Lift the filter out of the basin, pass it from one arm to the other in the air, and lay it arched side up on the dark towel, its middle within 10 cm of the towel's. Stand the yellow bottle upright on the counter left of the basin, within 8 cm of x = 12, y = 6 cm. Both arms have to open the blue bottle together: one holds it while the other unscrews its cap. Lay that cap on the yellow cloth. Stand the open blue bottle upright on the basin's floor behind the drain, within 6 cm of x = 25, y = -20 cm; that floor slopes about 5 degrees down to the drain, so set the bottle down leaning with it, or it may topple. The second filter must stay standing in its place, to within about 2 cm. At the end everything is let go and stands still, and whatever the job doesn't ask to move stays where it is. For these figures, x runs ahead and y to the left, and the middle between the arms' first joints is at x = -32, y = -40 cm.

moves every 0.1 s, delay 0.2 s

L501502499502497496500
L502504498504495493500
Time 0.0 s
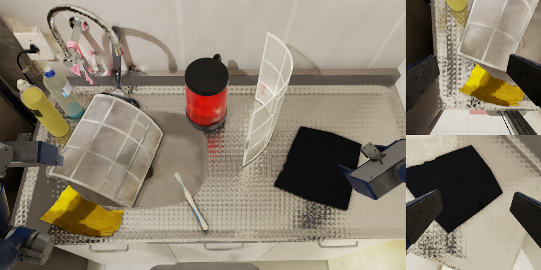C563 R599692329497585552583473549086e637679258 L398690326497596529600502503086e395680276

L504508497506491488500
L506511496507487484500
L506512495507487483500
L506512495508487482500
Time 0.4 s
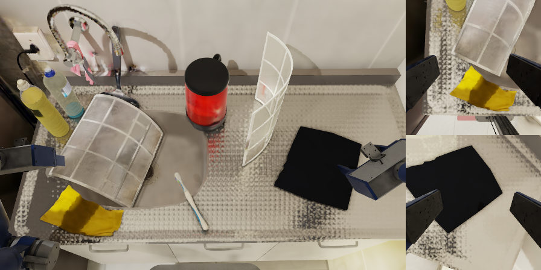C563 R599692329497585552583473549086e637679258 L399692325507593536598487514086e398685270

L506512495508487482500
L506512494508487483500
L506512495508487483500
L505512495508487483500
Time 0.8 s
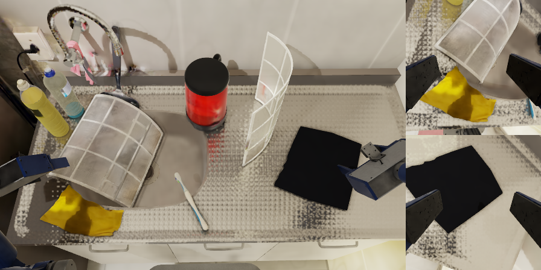C563 R599692329497585552583473549086e637679258 L402697323522583551586459530086e408692255

L506512494508487482500
L505513494507487482500e543497468
L505512495508487483500e545492472
L506511495508487483500
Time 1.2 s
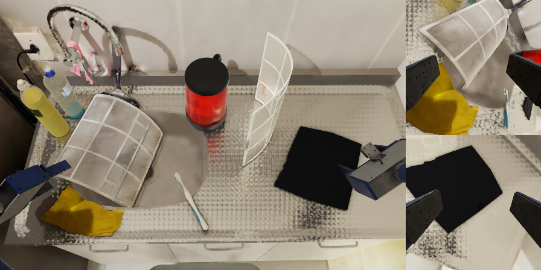C563 R599692329497585552583473549086e637679258 L404702322531568566565434538086e423694239

L506512494508487482500
L506511495508487482500
L504509496505490486500
L503506497504493490500e520489496
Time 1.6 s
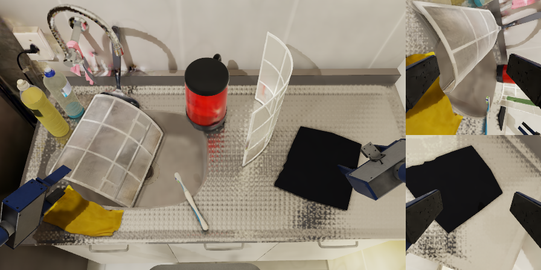C563 R599692329497585552583473549086e637679258 L406707320532550580537415538086e440690227

L502502499502497496500e512493501
hold
hold
hold
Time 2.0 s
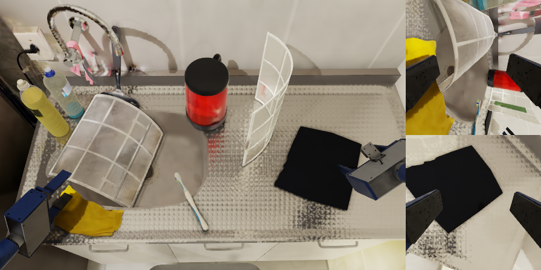C563 R599692329497585552583473549086e637679258 L407710318531543585523410537086e448686224

hold
L504503510
L507507519
L508509523
L509511524
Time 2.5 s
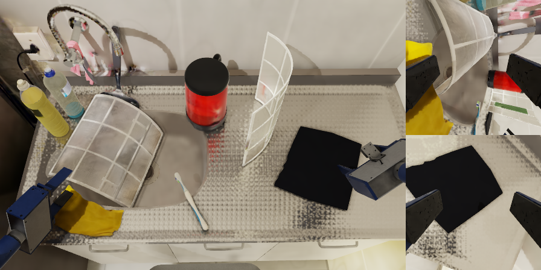C563 R599692329497585552583473549086e637679258 L408710322530543585524410537086e448686226

L507508520
L505506514
L502502507501500500460
L500498502502500499460
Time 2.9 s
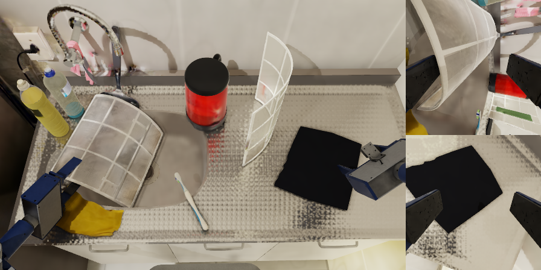C563 R599692329497585552583473549086e637679258 L411714330530543585524410537086e450685231

L499496500503500499460
L499495499504500499460
L499494500505500498468
L499493500505500498483
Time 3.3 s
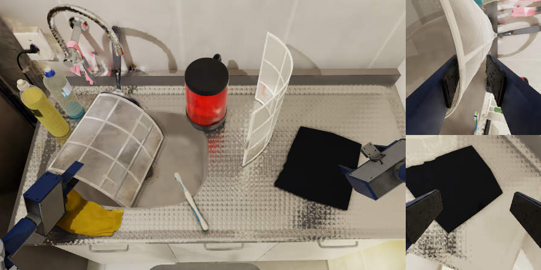C563 R599692329497585552583473549086e637679258 L412713332531539587522408533024e450685231

L499494499504500498490
L499495500504500498491
L499497500503500499492
L499498499
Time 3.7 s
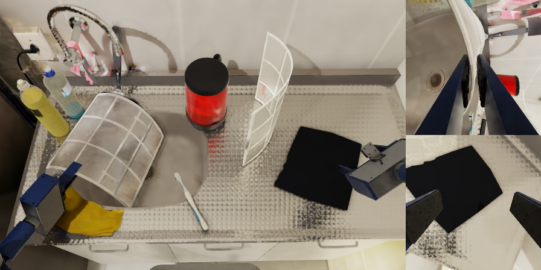C563 R599692329497585552583473549086e637679258 L412710332532530590519405525008e449686229

hold
hold
hold
hold
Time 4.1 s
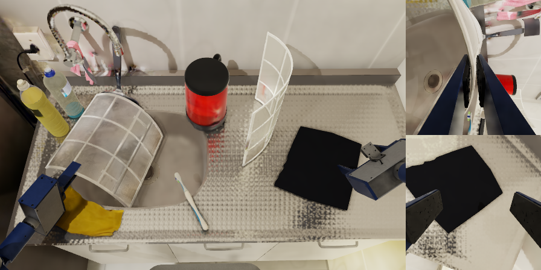C563 R599692329497585552583473549086e637679259 L412709332533528590519405523007e449686228

R497492498499500505500 L501496500503500497493
R493483496498500511500 L502491500505500495493
R489472494498499518500 L503485499507500492494
R486464492497499523500 L503479498510500490495
R485461492497499524500 L503478497508500488500
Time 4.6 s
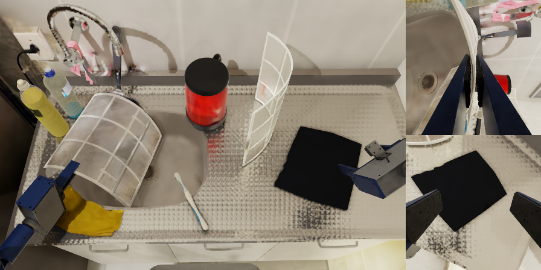C563 R597687327487586550585484550087e636678261 L412706332533521592514403518004e448686227

R485460492497499524500 L504477497505500487500
R485460491497499524500 L505475495501500485500
R484460491497499524500 L505475493497500484497
R485460492497499525500 L508473489496503486497
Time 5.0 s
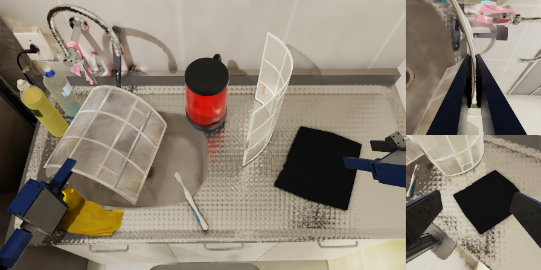C563 R590671323456578544584519551087e632677269 L413697330536507593495401510003e447687225

R485460492497499525500e496496509 L512470485496506487497
R483461492496498523500e498496507 L517467480499511490497
R482462491495498522500 L522465475501515493497
R476463492492497521495 L525463473502517495497
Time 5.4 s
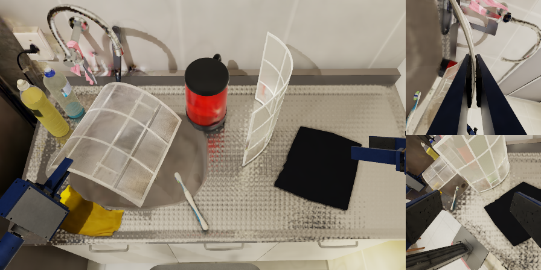C563 R583653319429559539570551549087e627675276 L417685325543503590473405516003e447687224

R472466492489495520495 L526461474504518497497
R467468493486494518492 L527457480504518497497
R463469493484493516493e482495514 L527454486504517496497e477509521
R461470493484492516491e480497512 L526451494504516496497e479507534
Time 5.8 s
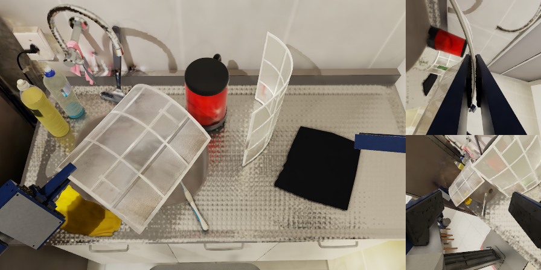C563 R573638316412539528548577541080e620674282 L428668314565496576470407521003e437691222

R460471493484492516493 L526449501504516496497
R460470493483492515491 L526449504505516497497
R461470493483492515493 L526450506504516498497
R469477495487494512494 L526455507503516499497
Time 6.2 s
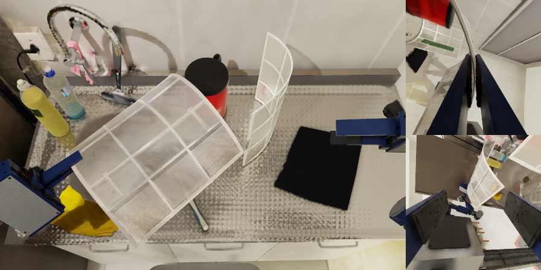C563 R556625313403522510523595522068e610673286 L440647312581488557469408524003e427694236

R478483496491496509500 L526461506503516500497e489485555
R489491498496498505500 L526470506501517502497e490481553
R497498499 L526475506500519504497
L526478505500519505497
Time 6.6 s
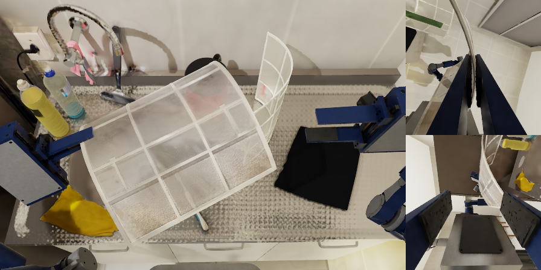C563 R544616310400506499506600506061e600673288 L452628315593485534474408528003e419690258

L526480505500519505497
L520485504501514504497
L514489503501510503497
L507494501500505502497
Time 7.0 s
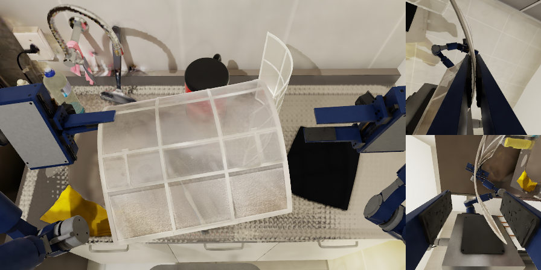C563 R543615310400505499505600506061e599673288 L463620317599492508489407534003e415681276

L501498500
hold
hold
hold
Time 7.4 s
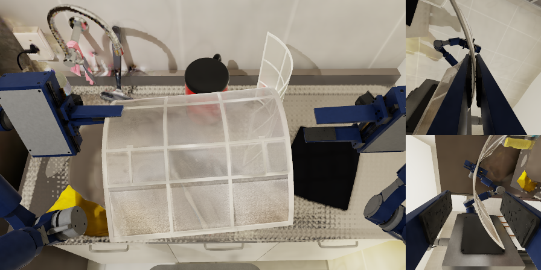C563 R543615310400505499505600506061e598673288 L465618318600494501494407535003e414677281

R494499502499498500500
R487498504498497501500
R479498505498497502495
R473498505497496503495
R474498502498498502486
R476500499500500500487
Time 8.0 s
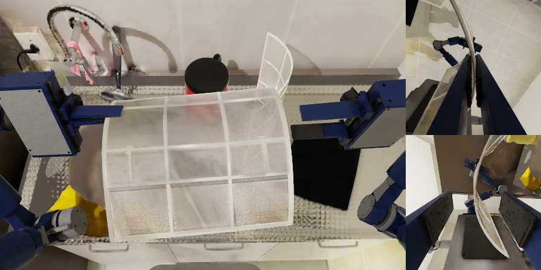C563 R536615312400504495504600503057e594673288 L465618318600494501494406535003e414677281

R483500499500500500491
R489500499500500500493
R494500499500500500460
R498500500500500500460
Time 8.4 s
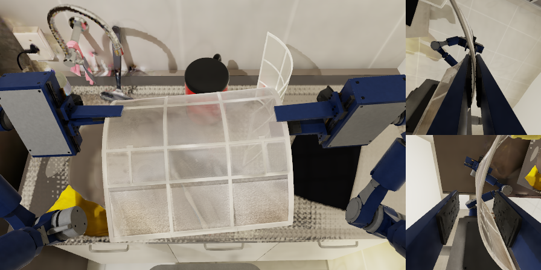C563 R528614312400503494503600502041e588674287 L465618318600494501494406535003e414677281

R499500500500500500486
hold
hold
hold
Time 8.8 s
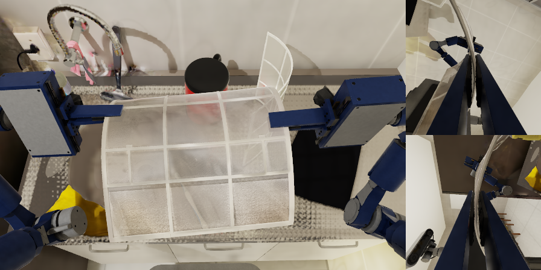C563 R527614312400503494503600504004e587674287 L465618318600494501494407536003e414677281

L501500500500500500519
L501500500500500500519
L500500500499500500506
hold
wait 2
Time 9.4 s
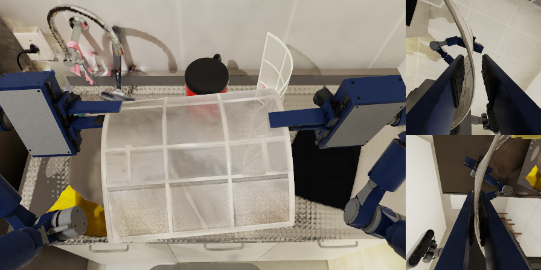C563 R527614312400503494503600502004e587674287 L465618318600494501494406535021e414677281

R507504500501504502497 L494500500500500500540
R513507499502508504497 L487500500500500500540
R521512498504513506497 L480503501501500501540
R527515497505517508497 L476505503502499501525
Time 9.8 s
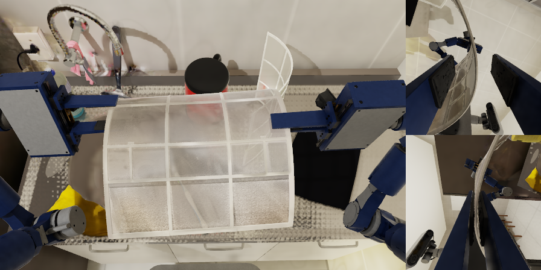C563 R528615311400501498501600503004e587677284 L463618318600494501494406535053e412677281

R529517497505518509497 L483514513506495506506
R529517497505518509497 L491522521509492510500
R529517496504519509497 L499529528511489513500
R530517496504519509497 L504535534514486516500
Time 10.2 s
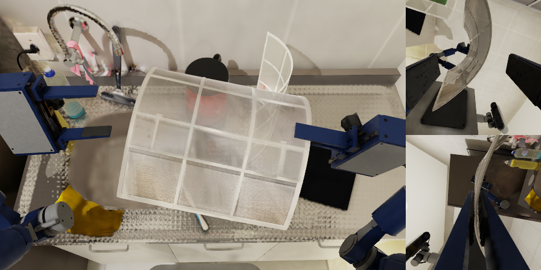C563 R540622311403488522490599513004e586689267 L456623322600500506498404528085e406676281

R534516496504518507497 L505536535515486517500
R538514496504519506497 L504537535514486517500
R544512495504519504497 L497537531513485517500
R550511494503519502497e508506451 L490536526513485517500
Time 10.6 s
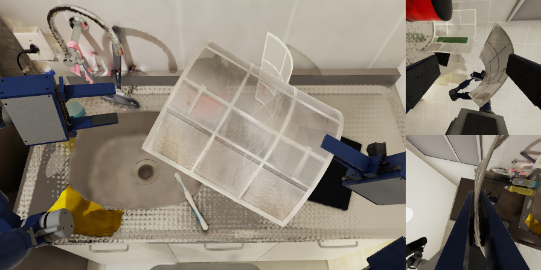C563 R554628309416474547484596524004e578696244 L456638337593521529520402509085e406678279

R555510494503520500497e517505449 L480536520512484517500
R558510493502520499497 L472536515511483517500
R559509492502519499497 L464535511510483517500
R559509492502519498497e529488426 L458535508510483517500
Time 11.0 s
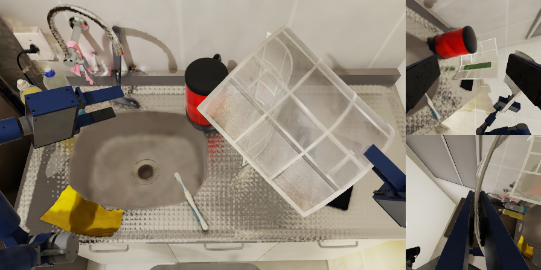C563 R577633307434469568491594534004e579697223 L450654347575536555544410498085e408685270

R558510492501519498497e526482431 L458535506510483517500e514519456
R558512492500518498497 L458534506510483517500e521517452
R549524489496513493497 L458531505510485518500
R540535486493508489497e530474452 L457529503510487519500
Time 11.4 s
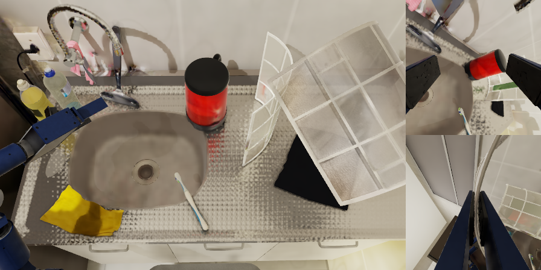C563 R603636304456468584505592538004e589692198 L432669351547542578567426499085e411693252

R520547494490508496497 L457526501510489521500
R502555502488510504497 L457523500510491522500
R495557506488511507497e456485485 L458521499510493522500
R493558507488512509497e455484489 L458520499510494523500
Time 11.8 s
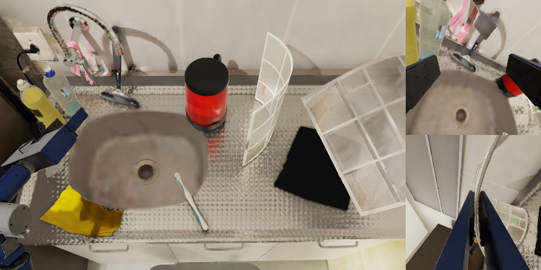C563 R617653301467481593518595525004e591684183 L413679353519537591587451502085e415697231

R491559507487513509497 L457520499510494524500
R491559508488513508497 L457519499511494524500
R492554506490511507497 L467515499508495518500
R493550505491510507497 L477511499505496512500
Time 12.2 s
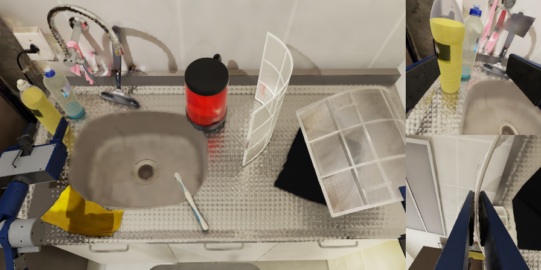C563 R613679304486497599509599504004e571679181 L395687353498525597598484506085e414697214

R496537504494506505497 L489504500503499506500
R498526502497502502497 L497502499
R499516501
R500510500e496503507
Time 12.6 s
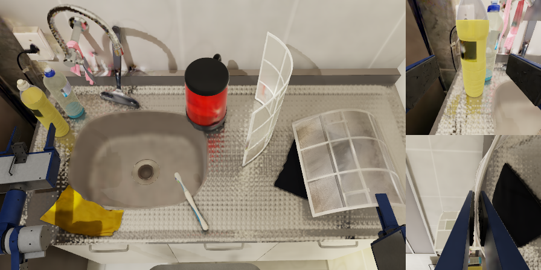C563 R611698306498508600501600492004e558676186 L386691352490518598599499510085e413695209

R500504500e496502506
hold
hold
hold
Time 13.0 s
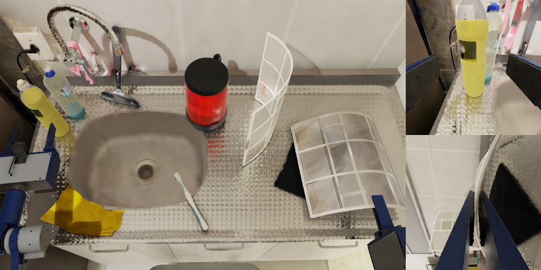C563 R611701306498508600502600492004e557677188 L386691352491518598600499510085e413695209

R500501500500501501514 L500502508
R500501500500500501514 L500503516
R500500500500500500522 L498504527
R500499501501500500517 L497505535
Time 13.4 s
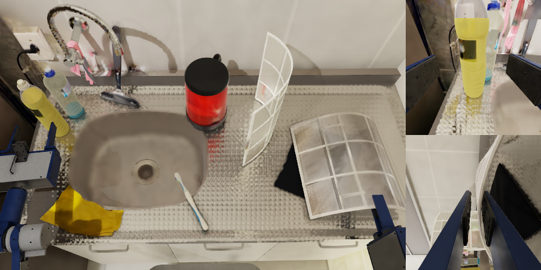C563 R611702306498508600501600492015e557677188 L386692354491518598600499510085e412696211

R500500500501500500521 L497503534
R500500500500500500517 L498503530
R500500500500500500521 L498502522
R500500500500500500518 L498501515
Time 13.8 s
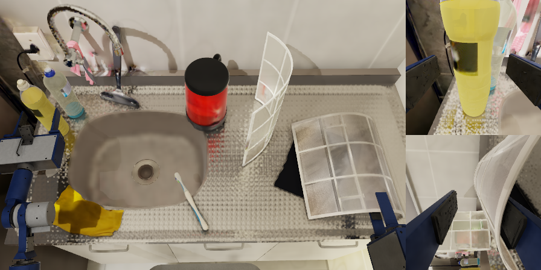C563 R611702306498508600501600492049e557677188 L385695368491518598600499510085e411697223

R500500500500500500522 L500500507500500500460
R500500500500500500517 L500499502500500500460
L500500501500500500460
L500500500500500500460
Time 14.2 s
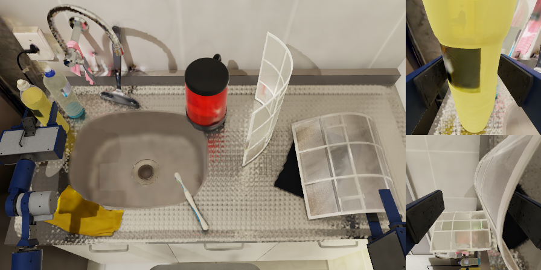C563 R611702306498508600501600492084e557677188 L384696373491518598600499510057e410698229

L500500500500500500460
L500500500500500500460
R500500497 L500495498500500500460
R500500494 L500490497
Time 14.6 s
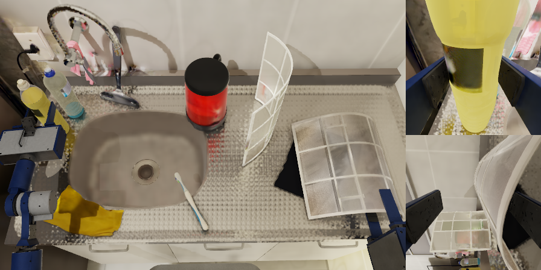C563 R611702306498508600501600492086e557677188 L384696373491518598600499510052e410698229

R500499487 L499487489500498500490
R500498481 L499483482
R500498478 L498490470501495500490
R499498478 L497497459500492500490
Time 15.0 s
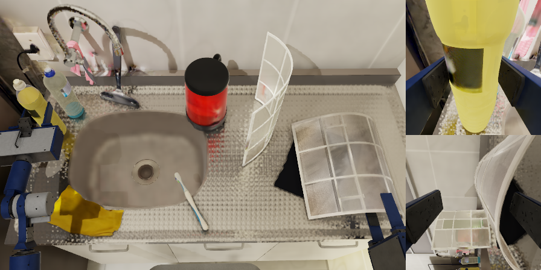C563 R611701303498508600500600492086e556676186 L384692370489519598599499511052e413697226

R492494481501496500500 L497501454500492500490
R486490484502493500500 L496501453500492500490
R478484488504490501500e500498498 L496502454500492500490
R472480491505487501500e501501500 L497501455500492500490
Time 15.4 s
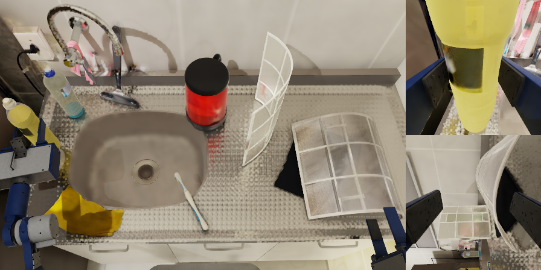C563 R609699294494506600500600494086e555672182 L383690352479518596598500521052e426694213

R470479493505486501500 L498505463500493499490
R468478494505486501500 L498507472500495499490
R470480494504486501500 L498510484
R471480494504486501500e506504501 L499513494500498501490
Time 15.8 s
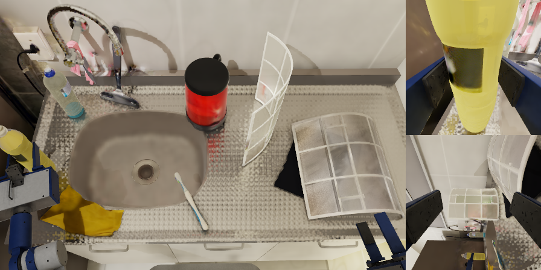C563 R597691290475499597500600501086e557671180 L382692335469519593595499532052e441686201

R480486495503491500500e499506506 L500510498
R488492498502495500500 L500507499
R494496499 L499502500
hold
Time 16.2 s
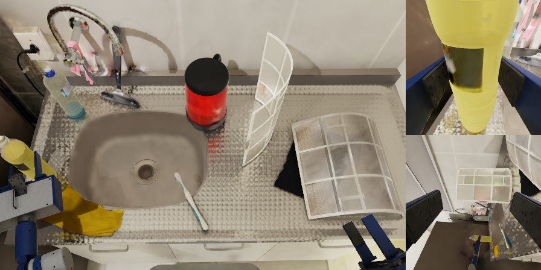C563 R586684287459494591498600506086e560672179 L382696332467518592594499534052e445683198

hold
hold
L500500500500501500535
L500500500500501500535
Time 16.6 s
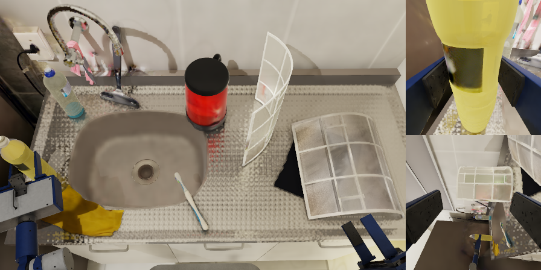C563 R585683287459494591498600506086e560672179 L382696332466518593594499534052e445683198

L500501500500500500521
hold
hold
hold
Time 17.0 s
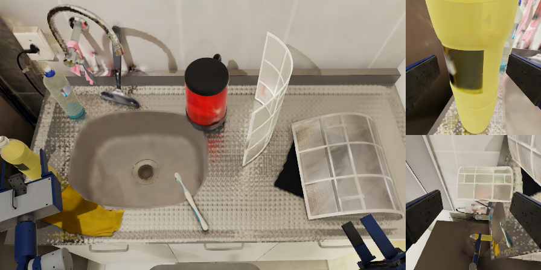C563 R585683287459494591498600506086e560672179 L382695332467517593594500534085e444683197

L504500491
L507500481
L511501470499501499500
L516502462498501498500
L525508474494507494500
L531513488491512490500
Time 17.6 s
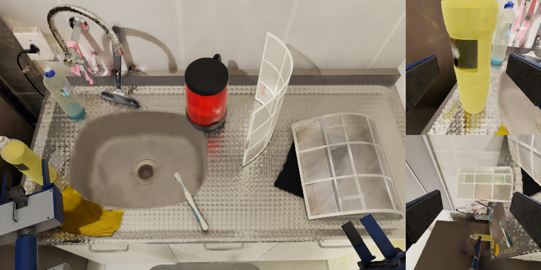C563 R585683287459494591498600506086e560672179 L386695323468518593595499533085e445678188

L535513495490515488500
L536513498489516487500
L536510501489516488500
L535507503490515489500e430519508
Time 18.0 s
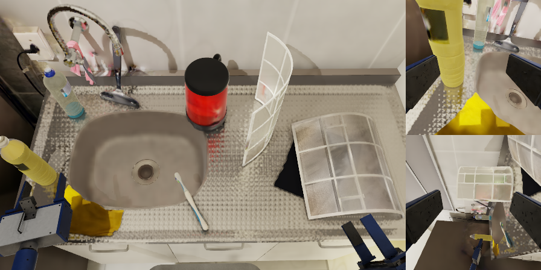C563 R585683287459494591498600506086e560672179 L399700317489534593598487517085e433676178

L530497516494511495500e437525525
L524488529497508502500
L519478541500503505500
L515472548503500508500e524530571
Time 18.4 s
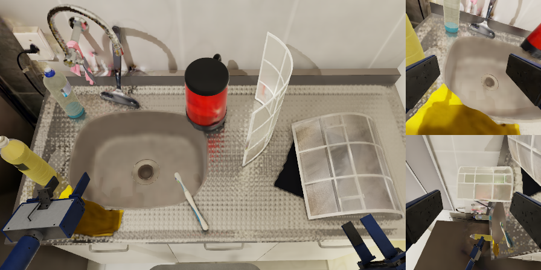C563 R585683287459494591498600506086e560672179 L414701322511546588597475500085e410685185

L508473550504496507500e531521568
L501476550504494507500
L490480549504489507500
L481483549504485507500
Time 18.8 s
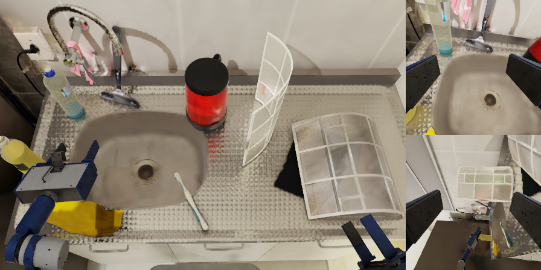C563 R585683287459494591498600506086e560672179 L418691342505544590599486501085e416696212

L473487548504482507500
L467490547505479507500
L474493536504484505500
L482494526503489504500
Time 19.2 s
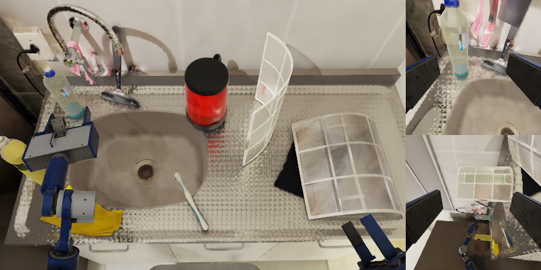C563 R585683287459494591498600506086e560672179 L408686363478539590597496525085e427696233

L491497513501494502500
L498498503
Le496501501
hold
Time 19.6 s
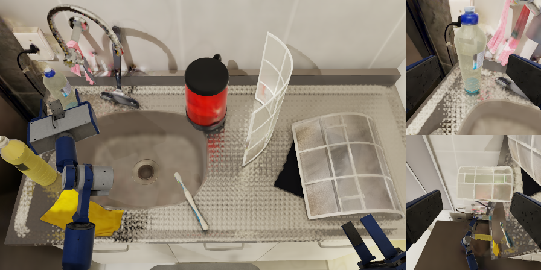C563 R585683287459494591498600506086e560672179 L402684372464534587592500539085e434693242

hold
hold
hold
L497502506500500500494
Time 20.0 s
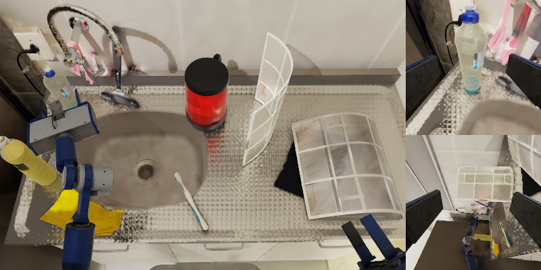C563 R585683287459494591498600506086e560672179 L402685372464535586592499539085e433693243

L494504513500499500494
L489508522500498500494
L486510529500497500495
L486509528
L488508526
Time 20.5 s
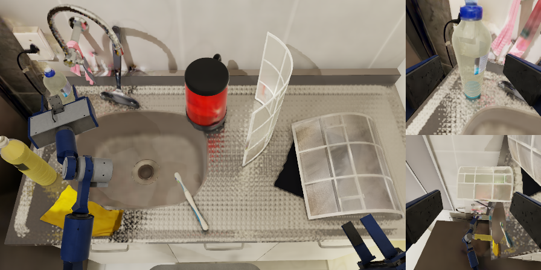C563 R585683287459494591498600506086e560672179 L398688379462535586591499541077e431692248

L492506518
L495503512
L497501506500500500460
L499500502500500500460
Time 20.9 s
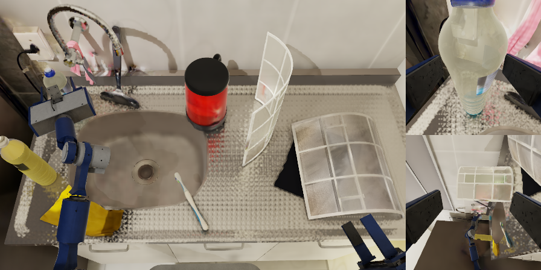C563 R585683287459494591498600506086e560672179 L394691388461535585591499542076e428691255

L500500501500500500460
L499500500500500500460
L499500500500500500460
L500500500500500500460
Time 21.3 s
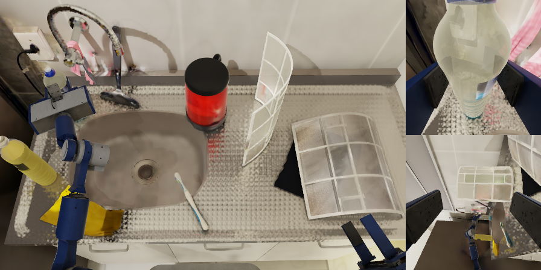C563 R585683287459494591498600506086e560672179 L394691389461535585591499542051e427690256

hold
R488498503498496500500 L502496496
R477497505496491500500 L503491491
R460494508494485500500 L509489480
R446492511491480500500e513512506 L516490470
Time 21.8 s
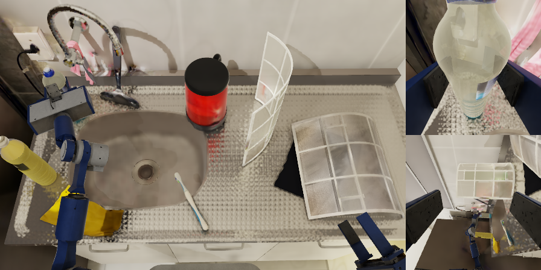C563 R582682288454495589497600504086e561673179 L393690388461535585591499542051e428691255

R443492512491479499500e518520514 L522494464500501500490
R444491512492479499500 L525496461500503501490
R444491511491479499500 L531497465498508504490
R444491512491479499500 L536498469497513506490
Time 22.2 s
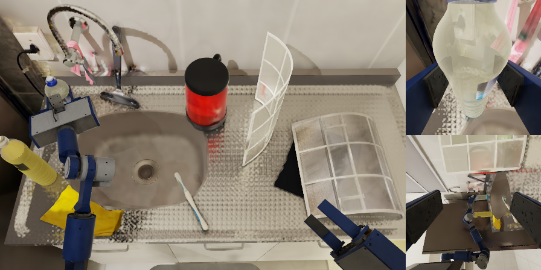C563 R559679292431506572497599489086e568679183 L401685375462534586591500540051e432693245

R443491512492479499500 L542499474497519507490e478510473
R444490512492479499500 L546500478496523509490e468510481
R447490512493480498500 L546499479496524510490
R449490512494481497500 L547498480496524510490
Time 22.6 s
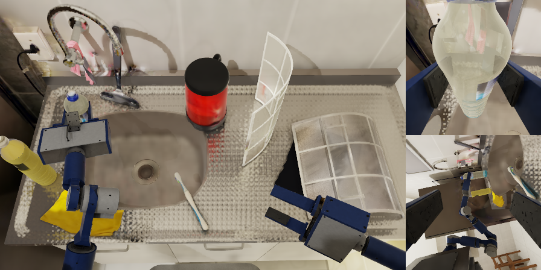C563 R534676297412515545503596474086e579691201 L418684363479535591598511518051e430696233

R458489513497486494500 L547499480497523511490
R464488513500490491500 L544499479498523511490
R474489514504495486490 L542500479499523512490
R482488514508499483490 L542500479500522513490
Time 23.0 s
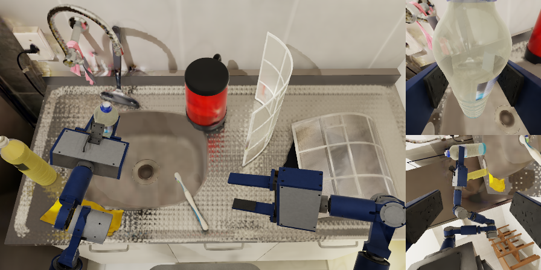C563 R513672302405525520518593468086e580697231 L439683354507539592594527481050e417698230

R487488514511501482490 L540500478502522514490
R490488514512503480492 L539500478503522514490e474498516
R491487515512504480490 L539501479502522514490
R490486515512503480492 L539500479503522514490
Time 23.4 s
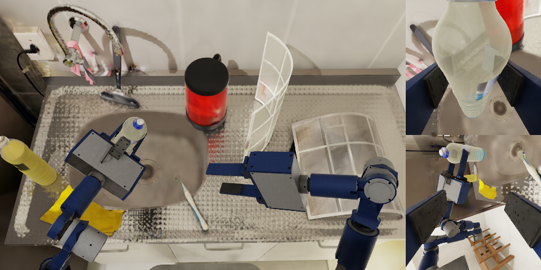C563 R506667307414546523542588479071e577692253 L458683345530542586575545452050e405698235

R490486514512502480490 L539499479503522514490
R490486514512503480491 L539500479503522514490e508496525
R493489511510502484493 L530499484503517511490e516499514
R495491508507501489500 L522499488501511507490
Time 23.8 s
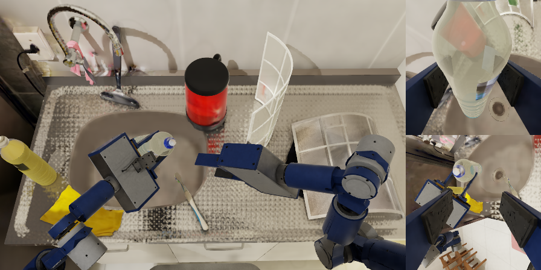C563 R501662313433564537567574491057e571681273 L475683335548548574543561433051e398696245

R498496504503501495500 L511499495500505504490
L502500499e505501499
Le503502495
hold
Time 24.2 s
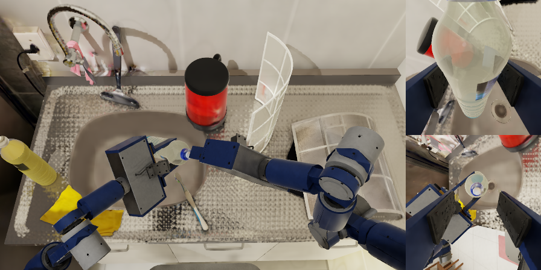C563 R499659316442569544575566496052e567672281 L483683331553552567526565429051e402695250

hold
hold
R496506502
R492511505
R487518508
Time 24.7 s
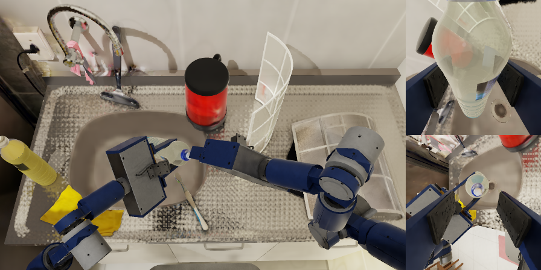C563 R499659316442569544575565496052e567673281 L483684331553552567526565429051e403696250

R484524510
R486522510500500500493
R488517509500500500493
R491512507500500500495
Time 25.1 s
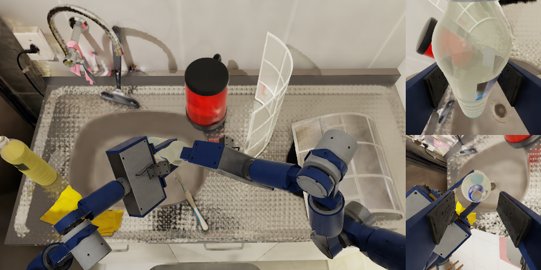C563 R493667320442569544575566496050e569677277 L483684331553552567526565429051e403696250

R494507504
R497503502500500499460
R499501501500500499460
R500500500500500500473
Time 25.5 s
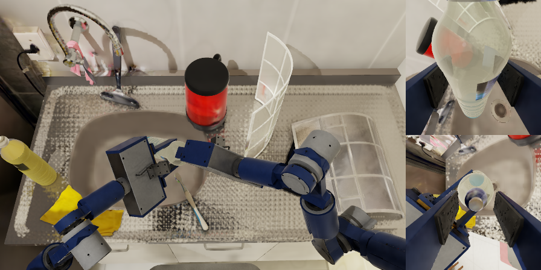C563 R490672322442569544575566496036e570679275 L483684331553552567526565429051e403696250

R501501500500500500473
R500500500500500500473
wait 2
R501500500506493496490
R501500500512485491490
R501500500520476484490
R501500500526468479490
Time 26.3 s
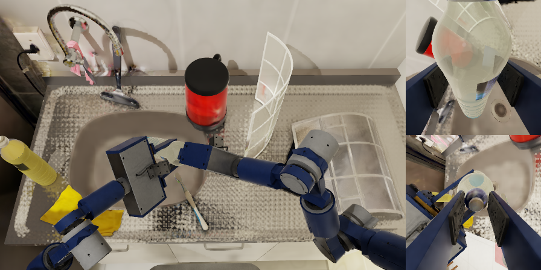C563 R490672322442569544578562506028e572678277 L483684331553552567526565429051e403696250

R501500501527467479490
R501500501527467479490
R502499500527467478490
R502499500527467479490
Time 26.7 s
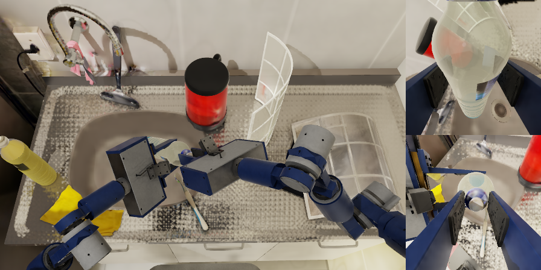C563 R490672322443569544575523562028e582671287 L483684331553552567526565429051e403696250

R502499500527466479490
R501498500527466479490
R502497499527467479490
R503496498528467479490
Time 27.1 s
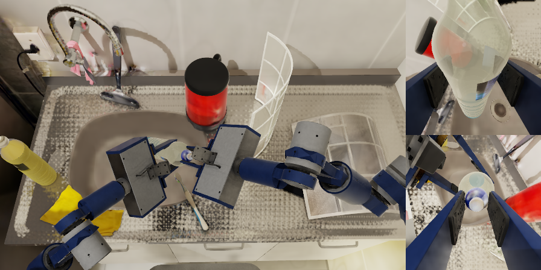C563 R491672322442569543531469590028e592660296 L483684331553552567526565429051e403696249

R503497499521475484490
R502498499514483489490
R501499500507492494490
hold
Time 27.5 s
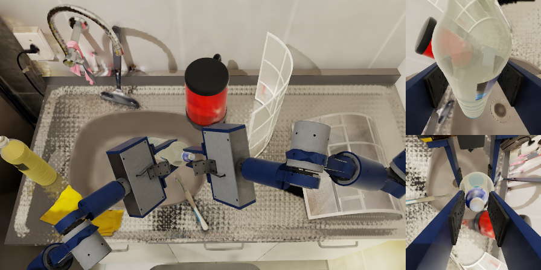C563 R492671321443569544481436575028e598650302 L483684331553552567526565428051e403696249

hold
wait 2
R503497498 L496504503
R505493495 L492509507
R506492494 L487513512499497495490e495505475
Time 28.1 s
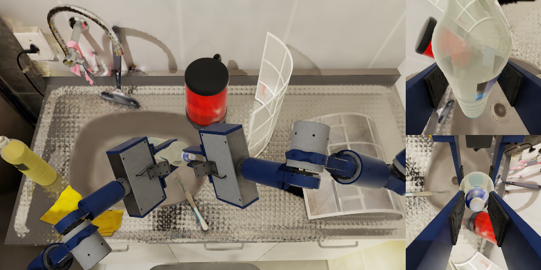C563 R492670321443569544475434571028e598648303 L483684331553552567526565429051e403696248

R507492495 L483516517498493490490e496507465
R504496498 L480518519496488485490
L479515521496486482490
L479515522495486482490
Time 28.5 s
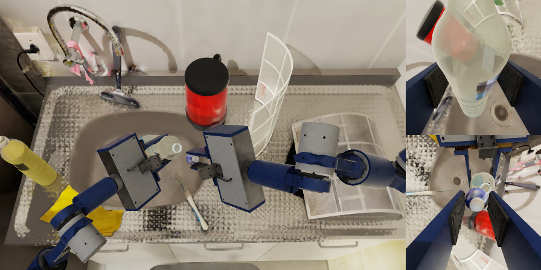C563 R494667319443569544475434571028e599647303 L476689338553547571539560431051e401697240

L480513522495486481490
L480513522496485481490
L480514523496485481490
L480513523496485480490
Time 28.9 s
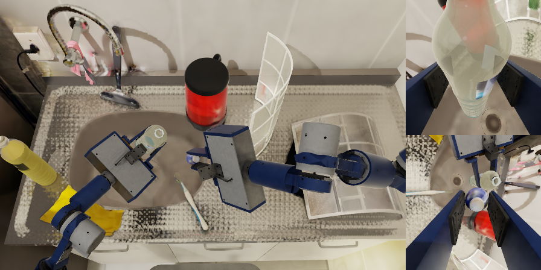C563 R494667319443569544475434571028e599647303 L467694348548537580569541440051e404698227

L479512522496485480490
L481518522496488484490
L483522522497490486490
L486529520498493491490
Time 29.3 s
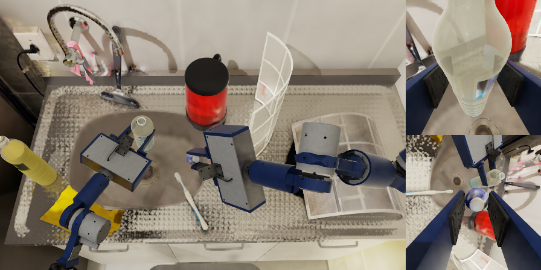C563 R494667319443569544475434571028e599647303 L458701358539529587589514456051e414698222

L488537519499496496490
L491536515
L494532512
L497524507
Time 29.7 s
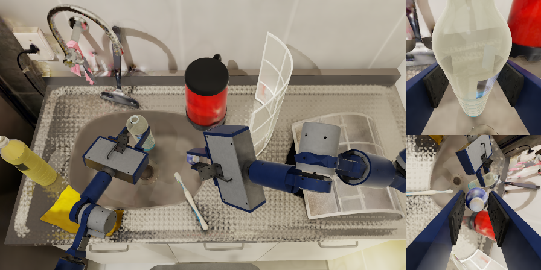C563 R494667319443569544475434571028e599647303 L452715366534527590593502464051e417698224

L498517503
L499511502
L500508501
L500504500
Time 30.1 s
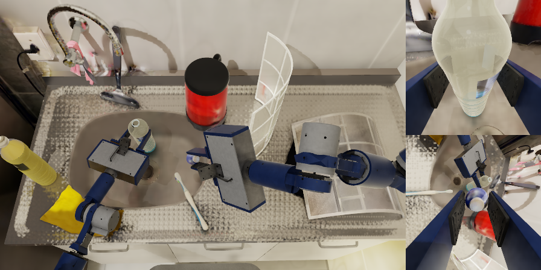C563 R494667319443569544475434571028e599647303 L451725368534527590593502464051e415698227

hold
hold
hold
L500500500500500500536
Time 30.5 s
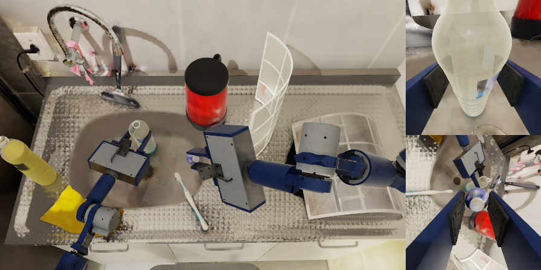C563 R494667319443569544475434571028e599647303 L451726369534527590593502464051e414698227

L500500500500500500536
L500500500500500500522
hold
hold
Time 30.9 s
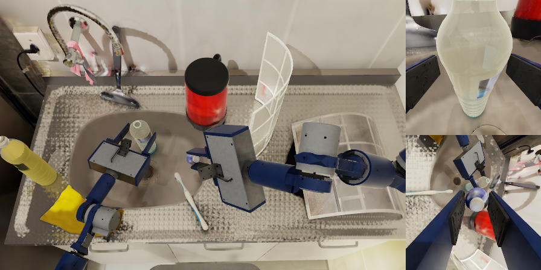C563 R494667319443569544475434571028e599647303 L451726369534527590593502464085e414698227

hold
R490507496498502502490
R480515493496505503490
R467526487493509505490 L497496491
R457533483490512507490 L493491482
R453535480490512507490 L488485472
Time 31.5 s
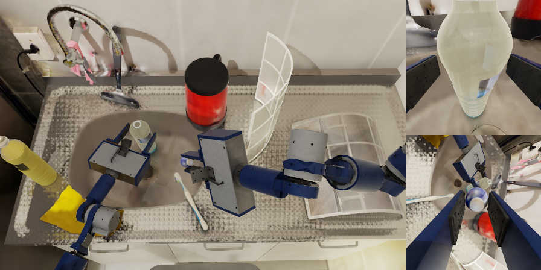C563 R489672318443569545483437576028e593651301 L451725368534526590593502465085e414698226

R453534481490512507490 L485478465499501500500
R453534481490512507490 L485466475496502501500
R454534481490513507490 L487455487495502501500
R454534482489511507490 L487446494496501501500
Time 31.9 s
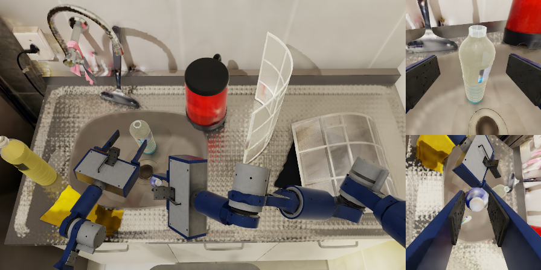C563 R469687310445570545505449586028e575663291 L445716357534528590593501464085e409697217

R454533483489508507490 L487444498495502502500
R456529486488504506490 L487441499495502502500
R457527488487500506490 L487440499495502501500
R458524492486494507490 L490454500496502501500
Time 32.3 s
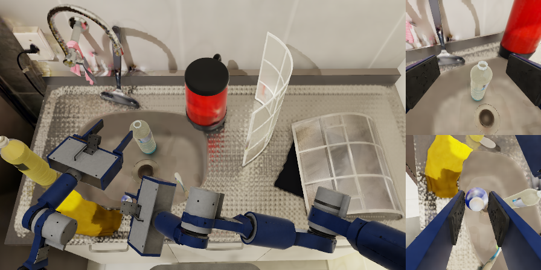C563 R449702303444572541522466591028e560670278 L439693354536536586592500461085e402697223

R459522494485490507490 L493466500498501501500
R464520496486491507490 L497483500
R468518495487491506490 L499496501
R479515497491494504490
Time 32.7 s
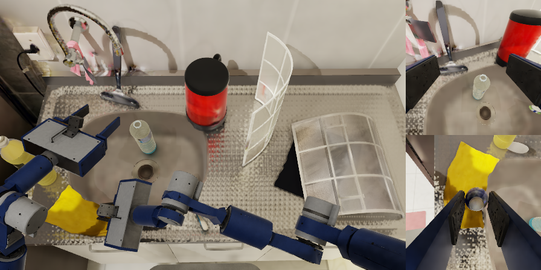C563 R431713299434573519515488598028e553669274 L436675353538540583591499459085e397696240

R489513499495498502490
R496510500
R499507499
R500504500
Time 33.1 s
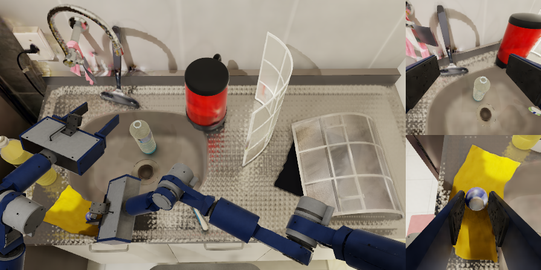C563 R424719298430571506507499600028e547666273 L436675354538540583591499459085e397696241

hold
hold
hold
R500500500500500500514
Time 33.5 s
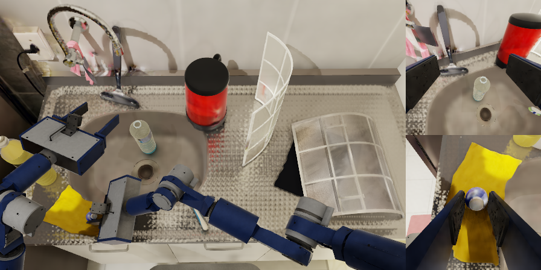C563 R424720298430571506507499600028e547666272 L436675354538540583591499459085e397696241

R500500500500500500508
hold
hold
hold
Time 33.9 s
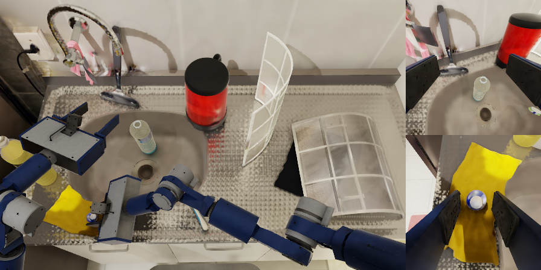C563 R424720298430571506507499600038e547666272 L436675354538540583591499459085e397696241

hold
hold
R502495500
R504489500
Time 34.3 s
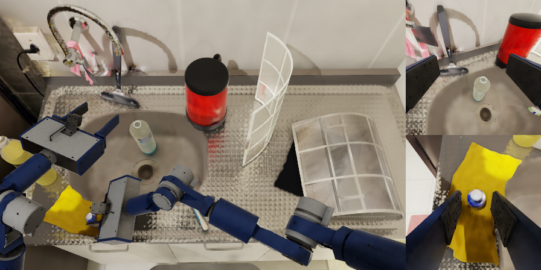C563 R424720298430571506507499600036e547666272 L436675354538540583591499459085e397696241

R511481500
R517474500
R526470501501500500518
R534468502501500500518
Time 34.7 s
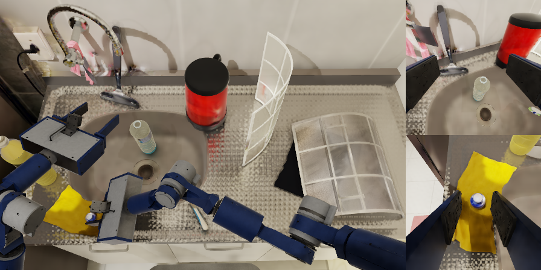C563 R426713298429570505507500600036e550667274 L436675354538540583591499459085e397696241

R528477503500500500511
R520484503500500500507
R511492502
R503498501
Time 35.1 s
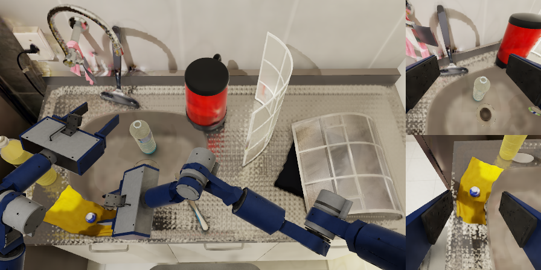C563 R438702298429570505507499600059e559670278 L436675354538540583591499459085e397696241

R500500500
hold
hold
hold
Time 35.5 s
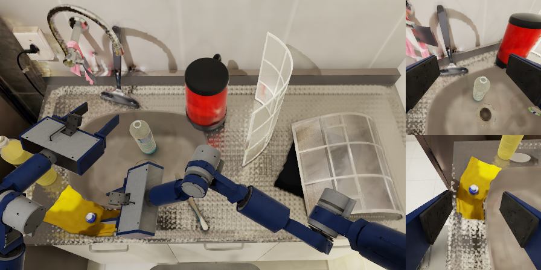C563 R440700299429570506507499600060e560670279 L436675354538540583591499459085e397696241

hold
hold
hold
hold
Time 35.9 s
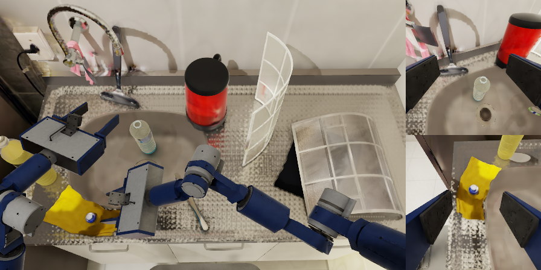C563 R440700299429570506507499600060e560670279 L436675354538540583591499459085e397696241

hold
hold
hold
hold
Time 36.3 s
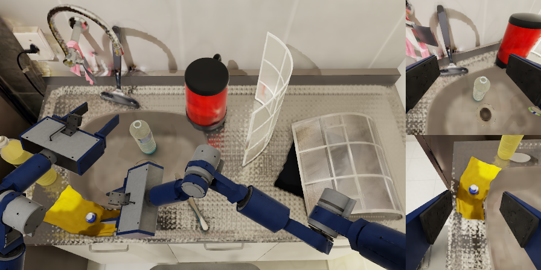C563 R440700299429570506507499600060e560670279 L436675354538540583591499459085e397696241

hold
hold
hold
hold
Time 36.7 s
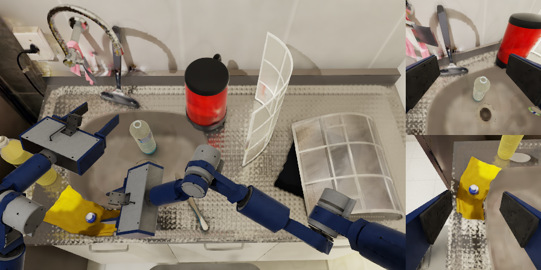C563 R440700299429570506507499600060e560670279 L436675354538540583591499459085e397696241

done
